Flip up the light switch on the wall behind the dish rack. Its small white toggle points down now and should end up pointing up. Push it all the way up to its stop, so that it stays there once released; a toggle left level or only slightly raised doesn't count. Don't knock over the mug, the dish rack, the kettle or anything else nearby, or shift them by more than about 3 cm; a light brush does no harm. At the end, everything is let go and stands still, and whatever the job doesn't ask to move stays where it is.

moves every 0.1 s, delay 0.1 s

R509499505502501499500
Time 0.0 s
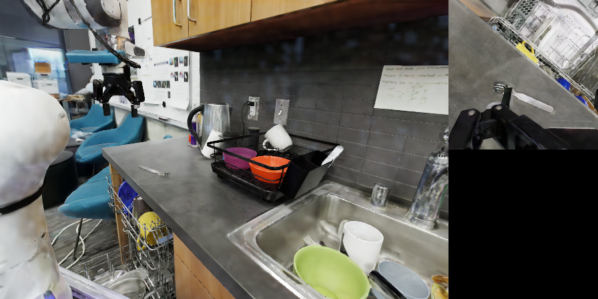C516 R423526414500600498402500519088e410434297

R519498509504502498500
R532498515506503497500
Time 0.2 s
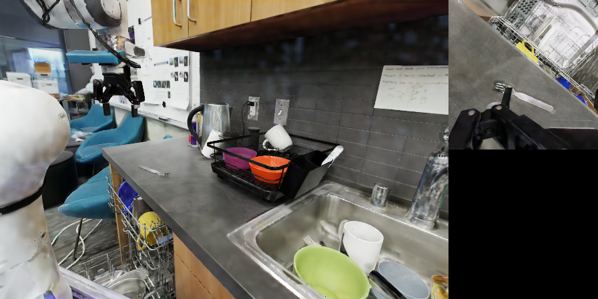C516 R423526414500600499402500519088e410434297

R544498518508505496500
R541499515506504496500
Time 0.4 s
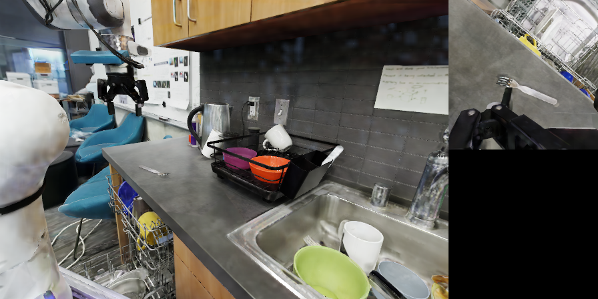C516 R427526417501600503402500521088e410434298

R542499516507504495500
R544498517507503495500
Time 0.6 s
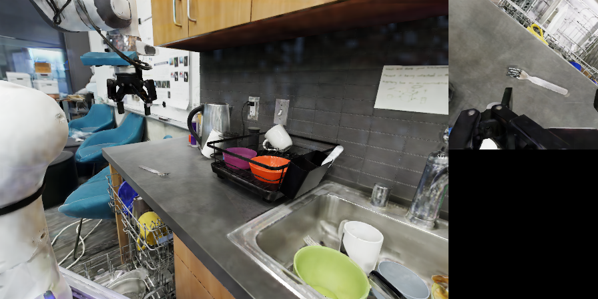C516 R432525419503600507403501524088e410433299

R544498517507503495500
R547498517508503495500
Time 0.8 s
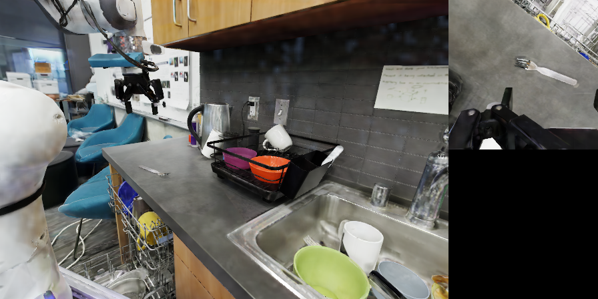C516 R439525423506599512404502527088e410433300

R549498519508503494500
R547498518507503494500
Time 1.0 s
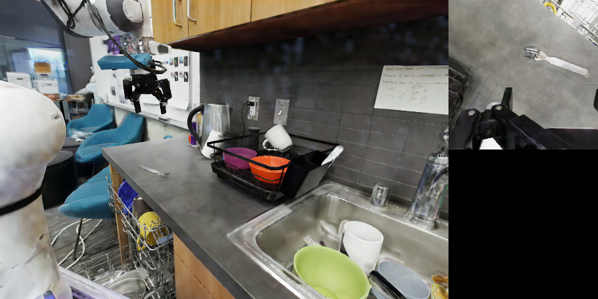C516 R444525425507599515404503529088e411433301

R548498518507503495500
R549497519508503495500
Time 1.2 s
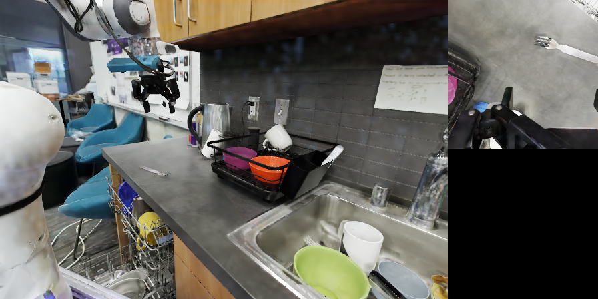C516 R452524428511597520405504532088e411432304

R548496518507503495500
R550496519507503494500
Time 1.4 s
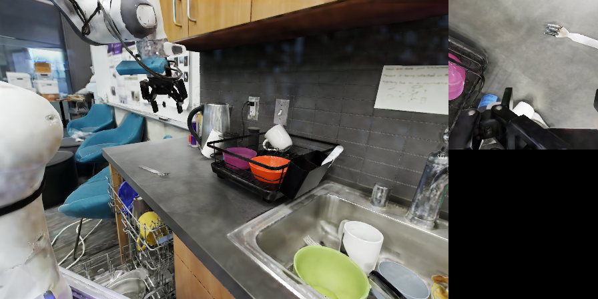C516 R456524430512596523406504534088e412432305

R551496520507503494500
R549496520507503494500
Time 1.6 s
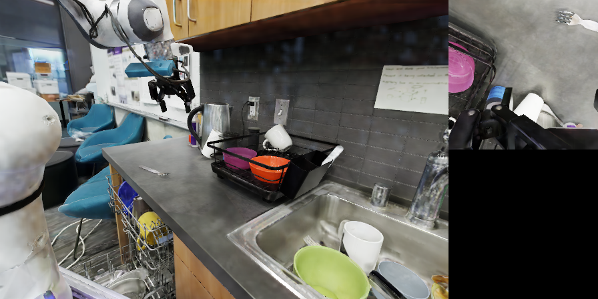C516 R463524432515595527407505536088e413432307

R550497521507503494500
R551497521507503494500
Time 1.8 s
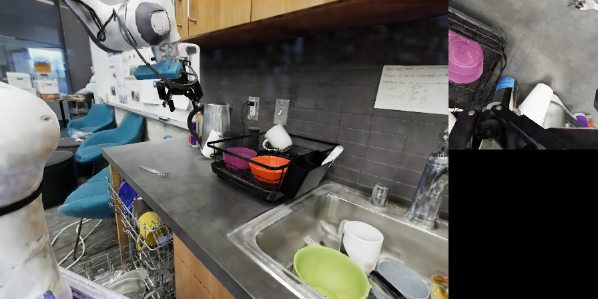C516 R471523436519593532408505539088e414431311

R549497521507503494500
R550497521507503494500
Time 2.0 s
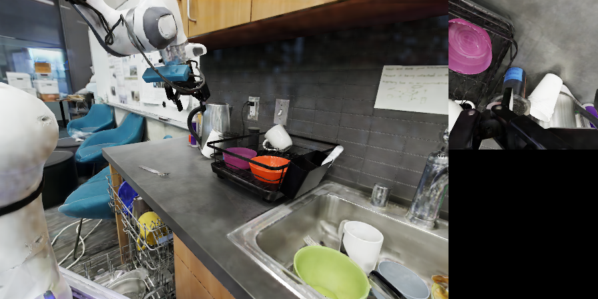C516 R477523439522591536409505542088e416431314

R551497522507503494500
R550498521507503494500
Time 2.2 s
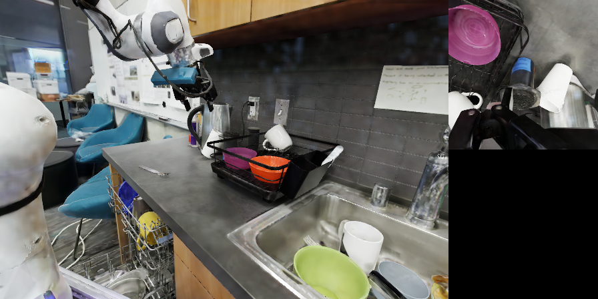C516 R481523441524589538410505543088e417431316

R551498521507503494500
R552498522507503494500
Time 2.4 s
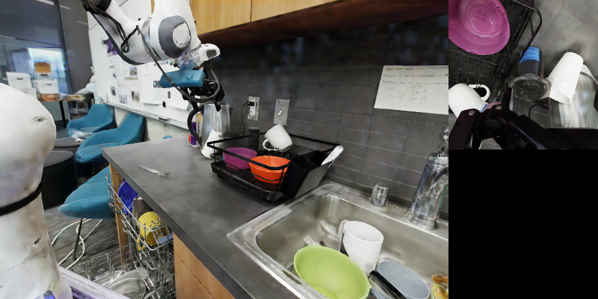C516 R488523444527587542411505546088e419431320

R550498521506503494500
R551499522507503494500
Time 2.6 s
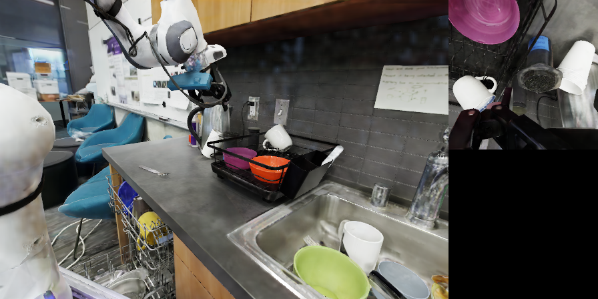C516 R496522447530584546413505549088e422431324

R551499524507504494500
R549499523507503495500
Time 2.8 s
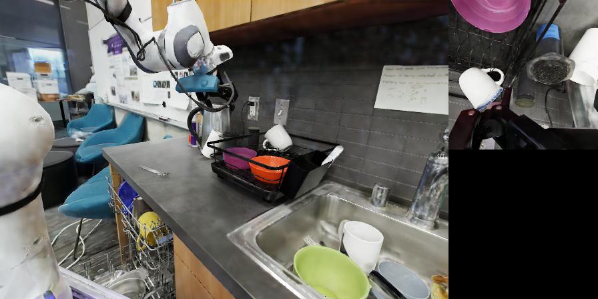C516 R500522449533582548414505550088e424431327

R550500524507504495500
R551499525508504495500
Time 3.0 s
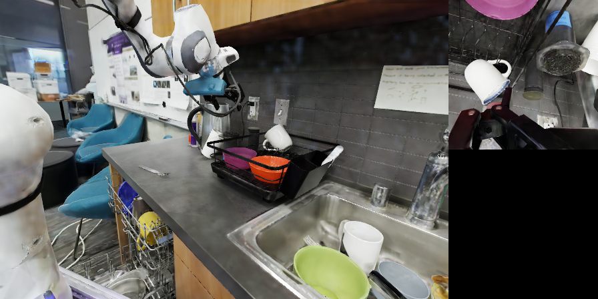C516 R508522453536578551415505553088e427432332

R549499524507504495500
R550500525507504494500
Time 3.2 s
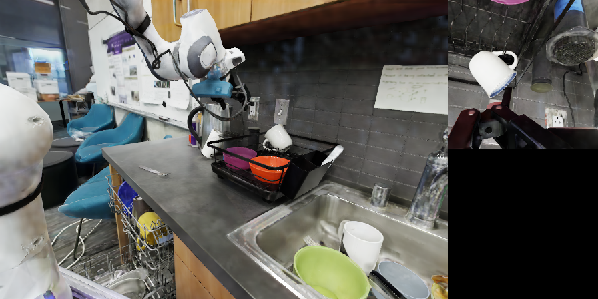C516 R514522456539575553417504555088e430434337

R551500527508504494500
R549500526507504494500
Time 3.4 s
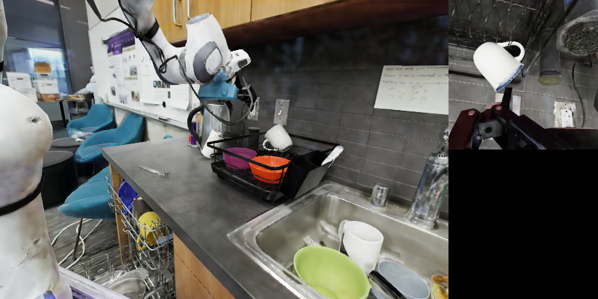C516 R519522458541573555418504557088e432435340

R550501527508504494500
R550501529508504494500
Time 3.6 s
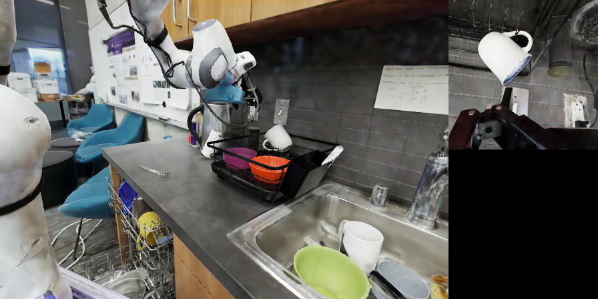C516 R527522462545568557420503560088e436437346

R548501529508503495500
R546501529507503495500
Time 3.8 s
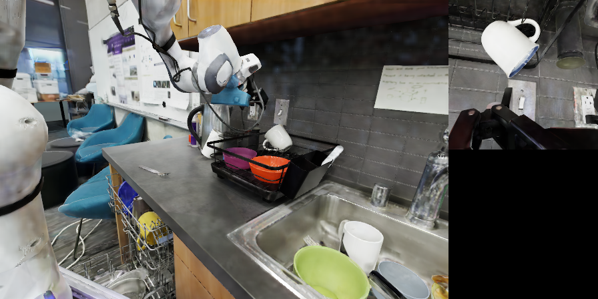C516 R533522465548565559421503562088e439440350

R543501528507503495500
R538500525507503496500
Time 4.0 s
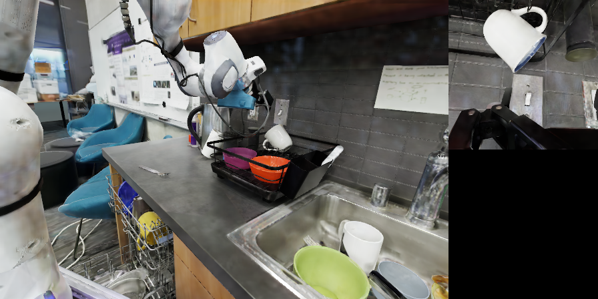C516 R537523468550563560422502563088e442442352

R529500520505502497500
R525500517504502497500
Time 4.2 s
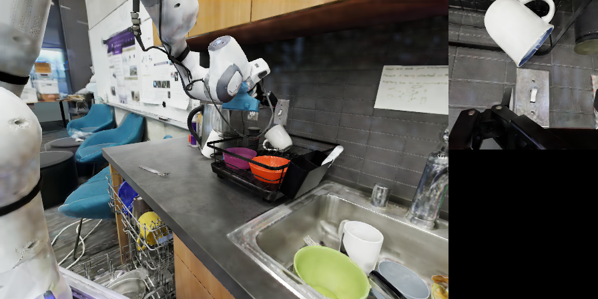C516 R541523471552560561423502564088e445445356

R522498515504502497500
R521498514504502498500
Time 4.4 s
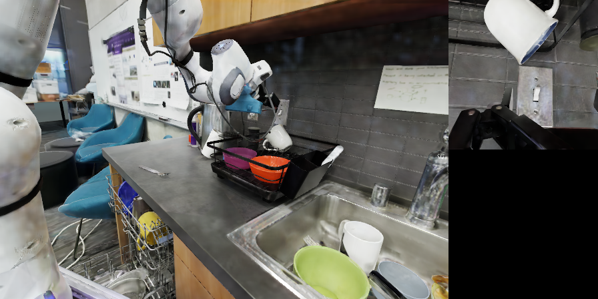C516 R544523473553558562424501565088e447447358

R519498512503501498500
R518499510503501498500
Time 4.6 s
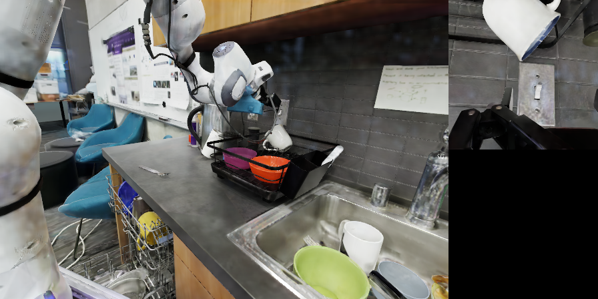C516 R546523475554557562424501565088e448449359

R517499509503501498500
R516499509503501499500
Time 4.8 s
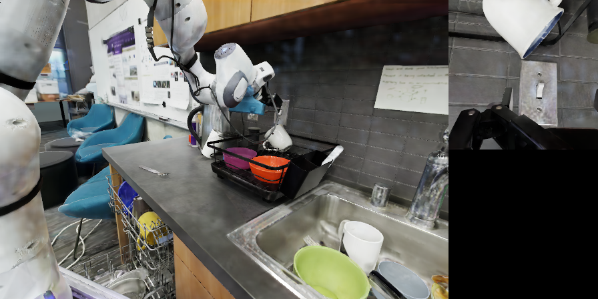C516 R548523476555555563424501565088e449450360

R515499509503502499500
R513499508502501499500
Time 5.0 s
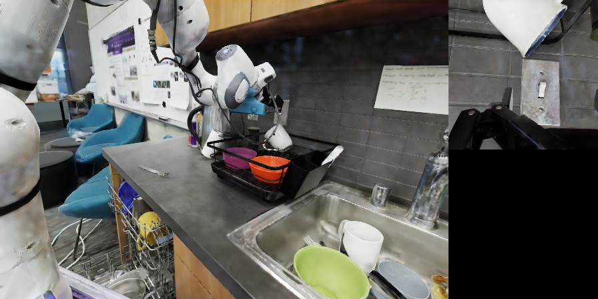C516 R549524477555555563425501566088e450451361

R511498507
R509498505
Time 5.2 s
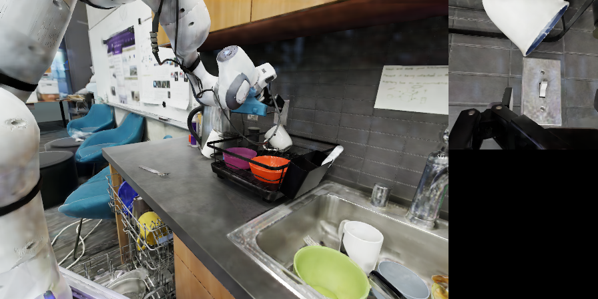C516 R550524477555554563425501566088e450451362

R508498503
R507499502
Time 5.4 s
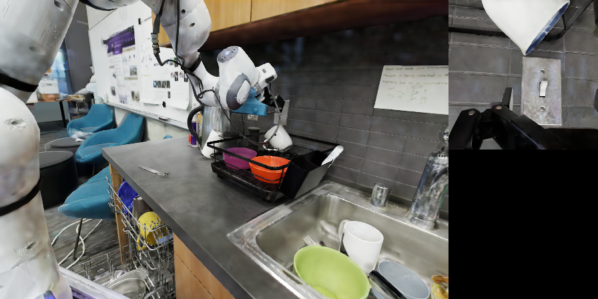C516 R550524478556554563425501566088e451452362

R507499502
R506499501
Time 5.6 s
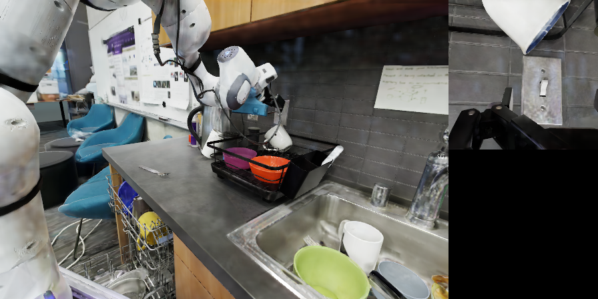C516 R551523478556554563425501566088e451452362

R504500501
R502500501
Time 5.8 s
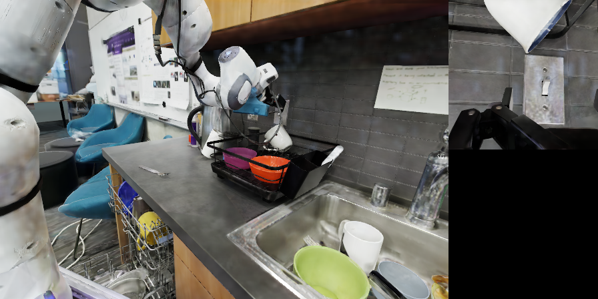C516 R551523478556554563425500566088e451452363

hold
hold
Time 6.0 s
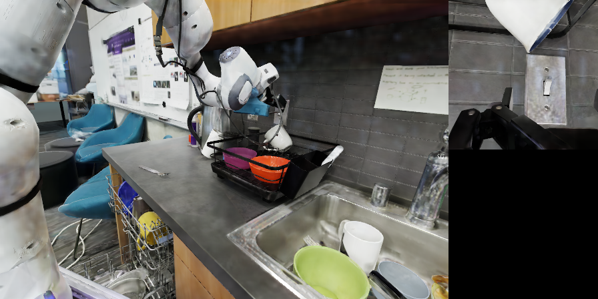C516 R552523478556553563425500566088e452453363

hold
hold
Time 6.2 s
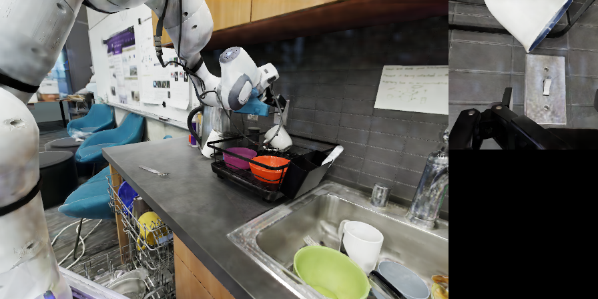C516 R552523479556553563425500566088e452453363

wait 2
R502503502500500500460
R504505506500500500460
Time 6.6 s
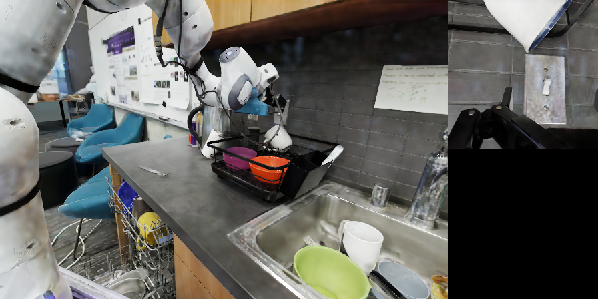C516 R552523478556553563425500566086e452453363

R507510511500500500460
R510513516500500500460
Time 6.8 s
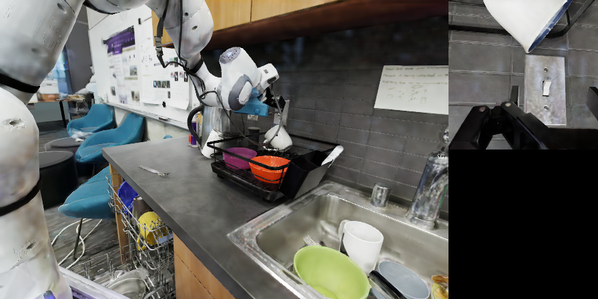C516 R552524479556553563425500566065e452454364

R512516519500500500460
R513517521500500500460
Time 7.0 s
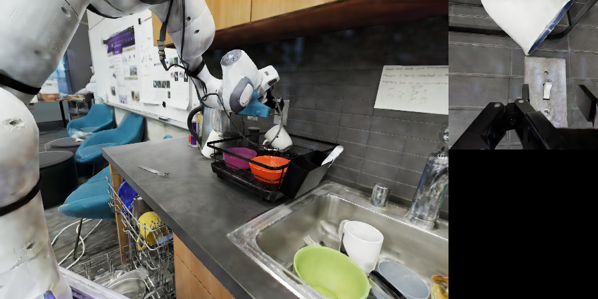C516 R553526481556553563425500566050e453455365

R513517522500500500460
R513517523500500500465
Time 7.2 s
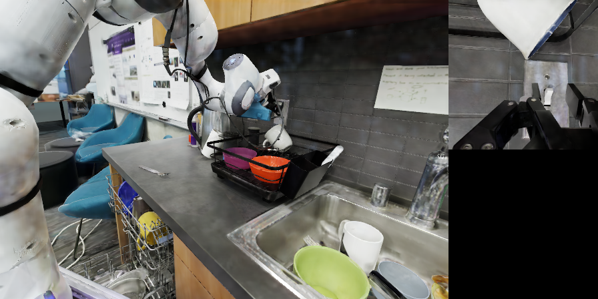C516 R556529483556553563425500567024e455459367

R512517521500500500475
R511516520500500500485
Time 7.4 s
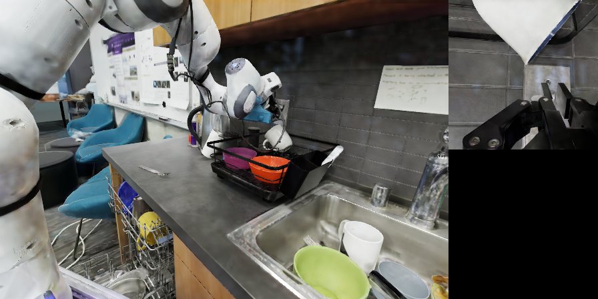C516 R557531485556553564425500567009e456461369

R510513518499500500495
R509509516
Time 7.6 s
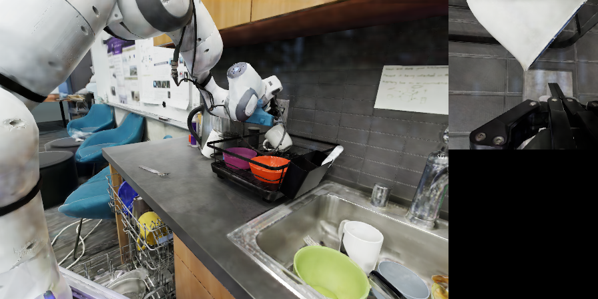C516 R559533487556552564425500567000e458464371

R507505514
R506503512
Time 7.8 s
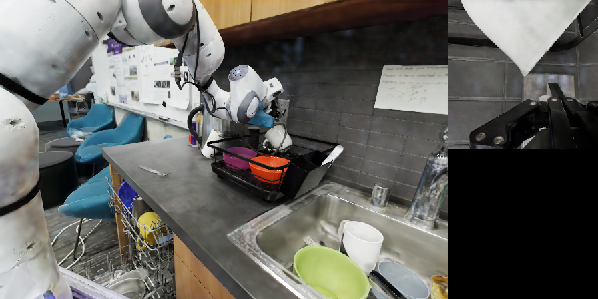C516 R560535489556552564425499566000e459467372

R505501510
R503500508
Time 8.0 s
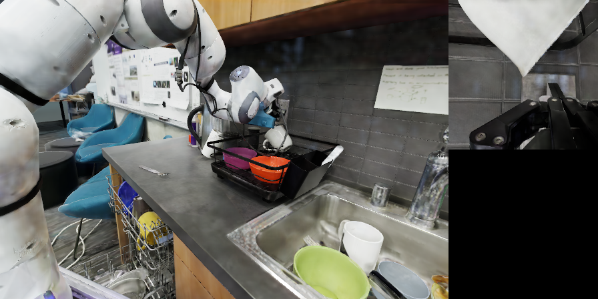C516 R561535490556552564425499566000e459468373

R502497506
R501494504
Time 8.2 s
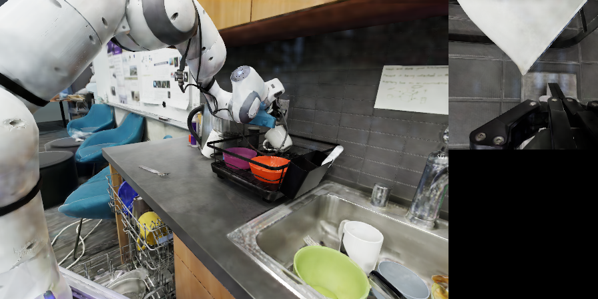C516 R562534491556552564425499566000e460469373

R499491503
R499488502
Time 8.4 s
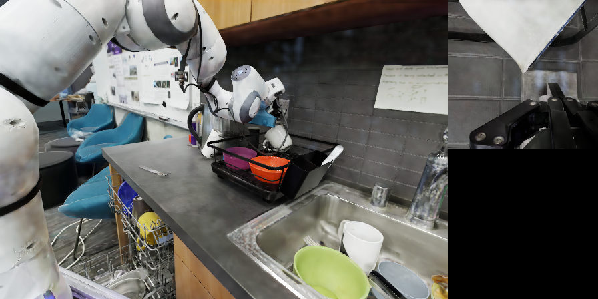C516 R562534491556552564425499566000e460469373

R499482502
R498477502
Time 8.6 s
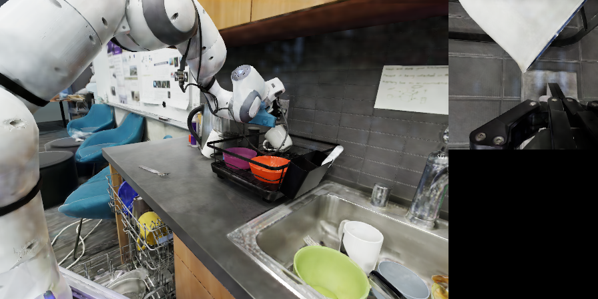C516 R562534491556553564425499566000e460469373

R498474501
R498471501
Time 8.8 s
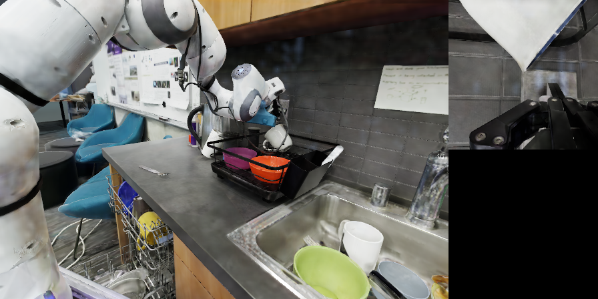C516 R562534491556554563425499566000e460468373

R499470502
R499470502
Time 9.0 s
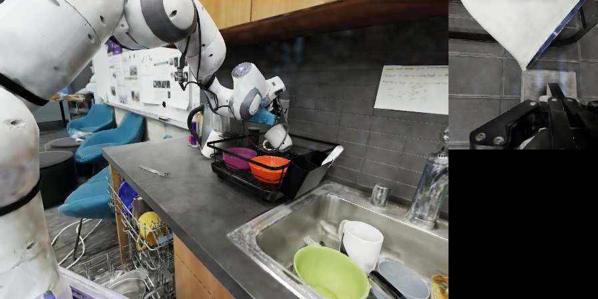C516 R561534491555555563425499566000e459468373

R499471502
R498472501502501498500
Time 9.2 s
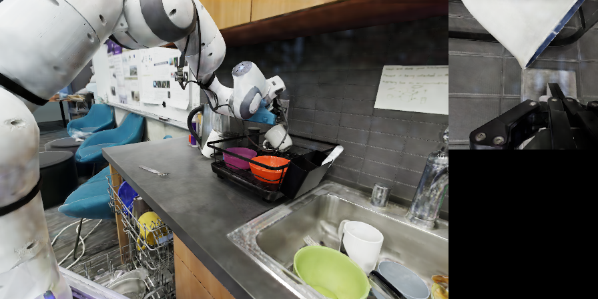C516 R561533491555555563425499566000e459467373

R496476499
R494485496
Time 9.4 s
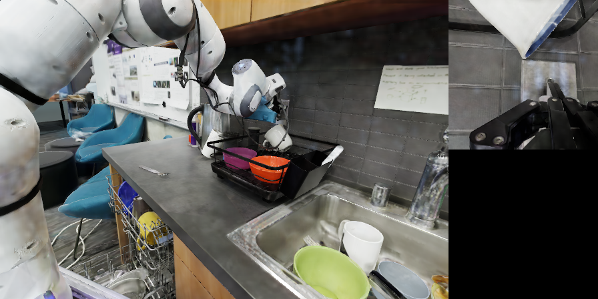C516 R562530491555554563425499566000e459467372

R500500500500500500500
hold
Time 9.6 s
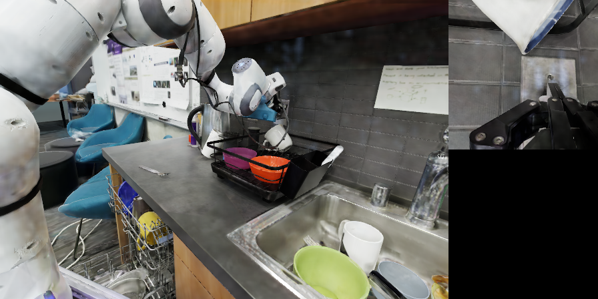C516 R562530491556554563425499566000e459467372

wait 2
R498501498
R497501496
R494501493
R491502490
R486500485
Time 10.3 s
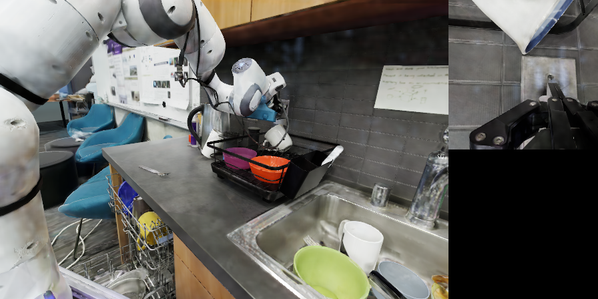C516 R562530491556554563425499567000e459466372

R481498480
R476493475499500501540
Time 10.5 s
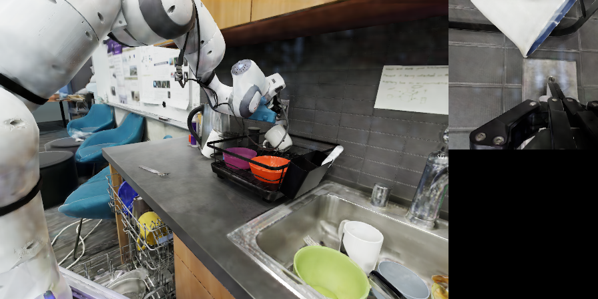C516 R561530490556553564426499567000e459466372

R472488471499499501540
R469484468498499501540
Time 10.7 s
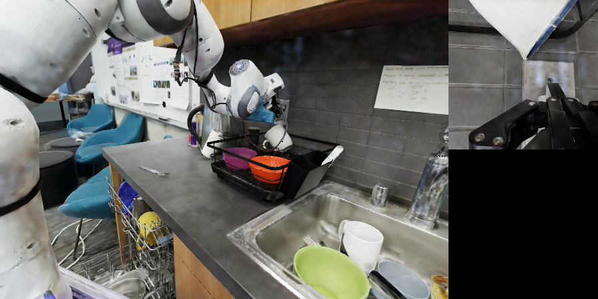C516 R559529488556552564426498567012e457463370

R468482466498499501540
R468482466497499501540
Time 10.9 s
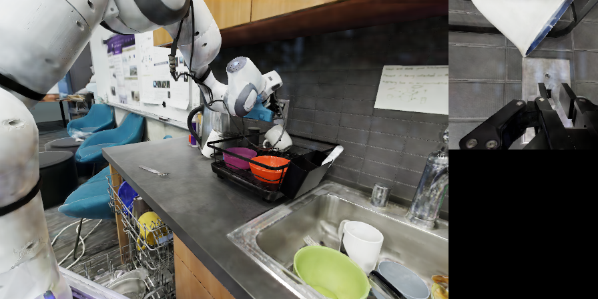C516 R557527486556552564426498567026e456460368

R469483467497499501540
R473487471498499501540
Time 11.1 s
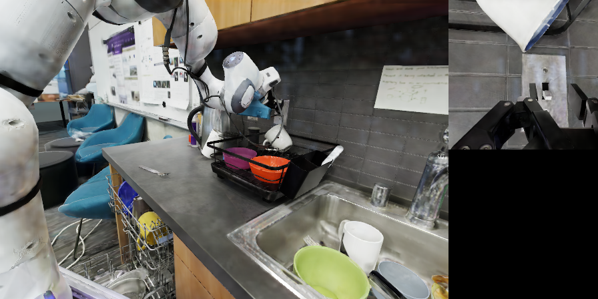C516 R553524482556553564425498567050e453455365

R477492475498500500538
R480495479498500500529
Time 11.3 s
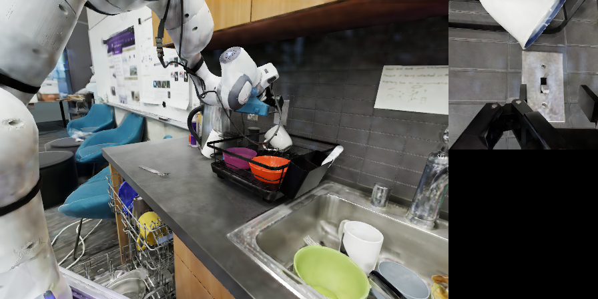C516 R551522480556553564425498567064e452453363

R484498484498500500519
R488499487498500500510
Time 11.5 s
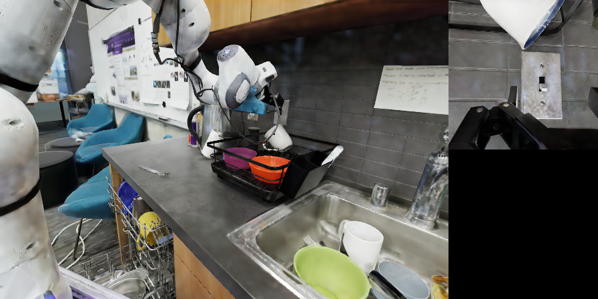C516 R550522478556553564425498566083e451451362

R491499489
R493499490
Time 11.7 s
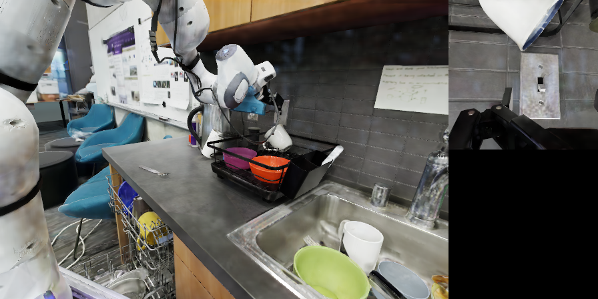C516 R549522477556553564425498566088e450451361

R493499490
R493499491
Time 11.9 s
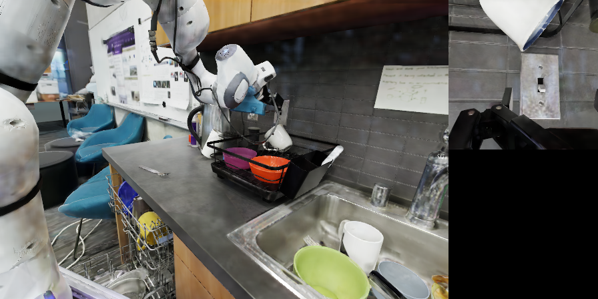C516 R549522477556553564425498566088e450450361

R493498492
R495498494
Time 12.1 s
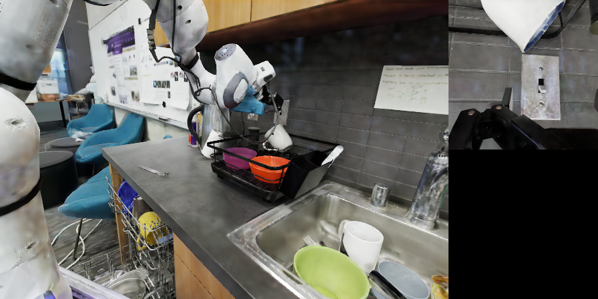C516 R548522476556554563425499567088e449449360

R497499497
hold
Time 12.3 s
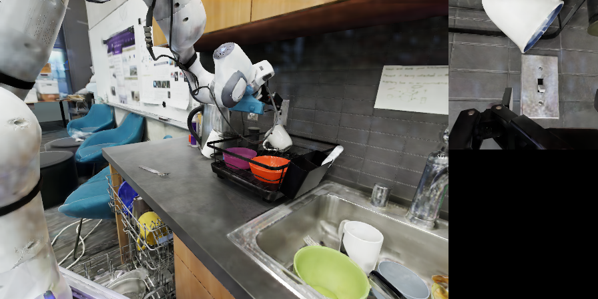C516 R547521475556554563425499566088e448449360

hold
R501501501
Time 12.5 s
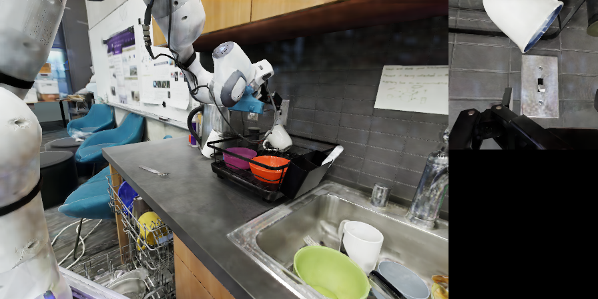C516 R547521475556554563425499567088e448448360

R501500502
R501500502
R501500502
R502500502
R502500502
R502500502
R502500502
R502500502
R502500502
R502500502
R502500502
R502501501
R501501501
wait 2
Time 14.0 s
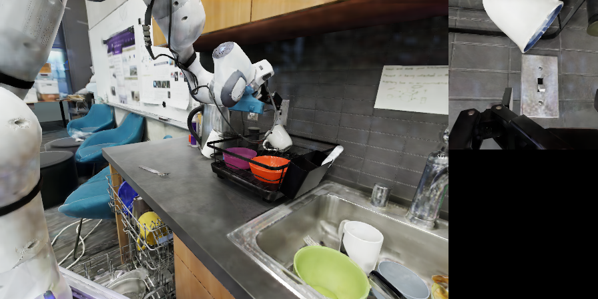C516 R547521475556554563425499566088e448449360

hold
hold
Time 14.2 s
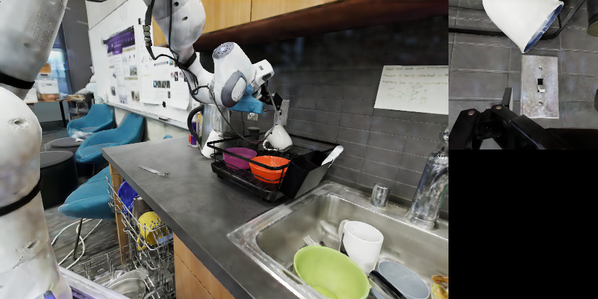C516 R547521475556554563425499566088e448449360

hold
hold
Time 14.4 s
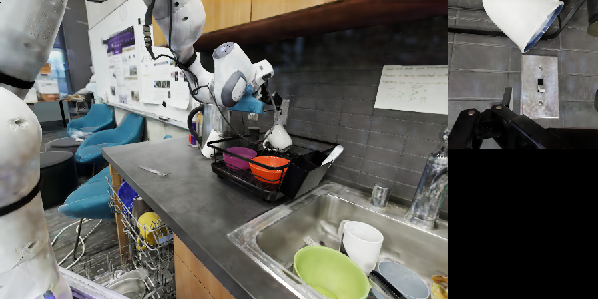C516 R547521475556554563425499566088e448449360

hold
hold
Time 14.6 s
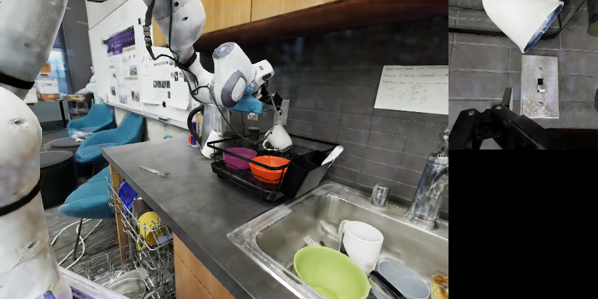C516 R547521475556554563425499566088e448449360

hold
hold
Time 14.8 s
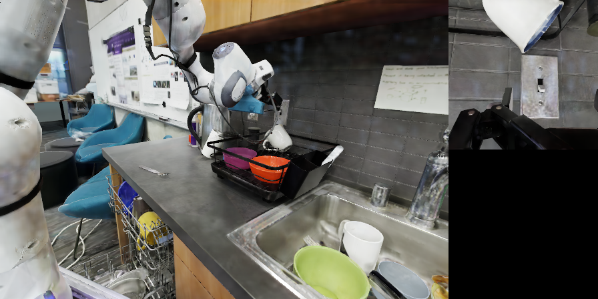C516 R547521475556554563425499566088e448449360

hold
hold
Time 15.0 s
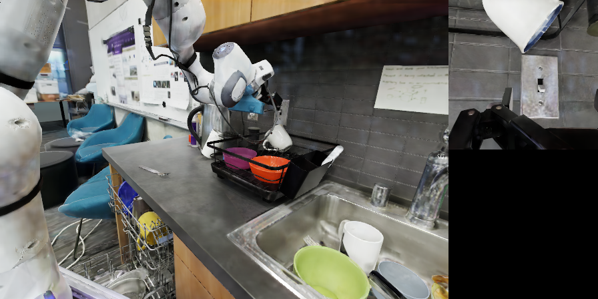C516 R547521475556554563425499566088e448449360

hold
hold
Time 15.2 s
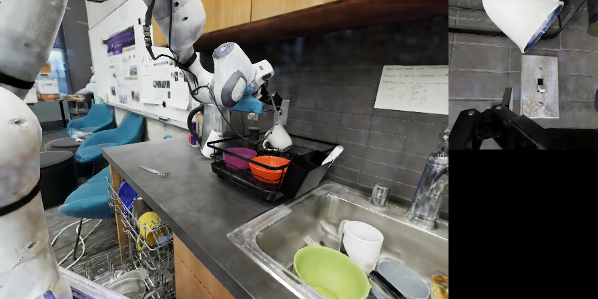C516 R547521475556554563425499566088e448449360

done
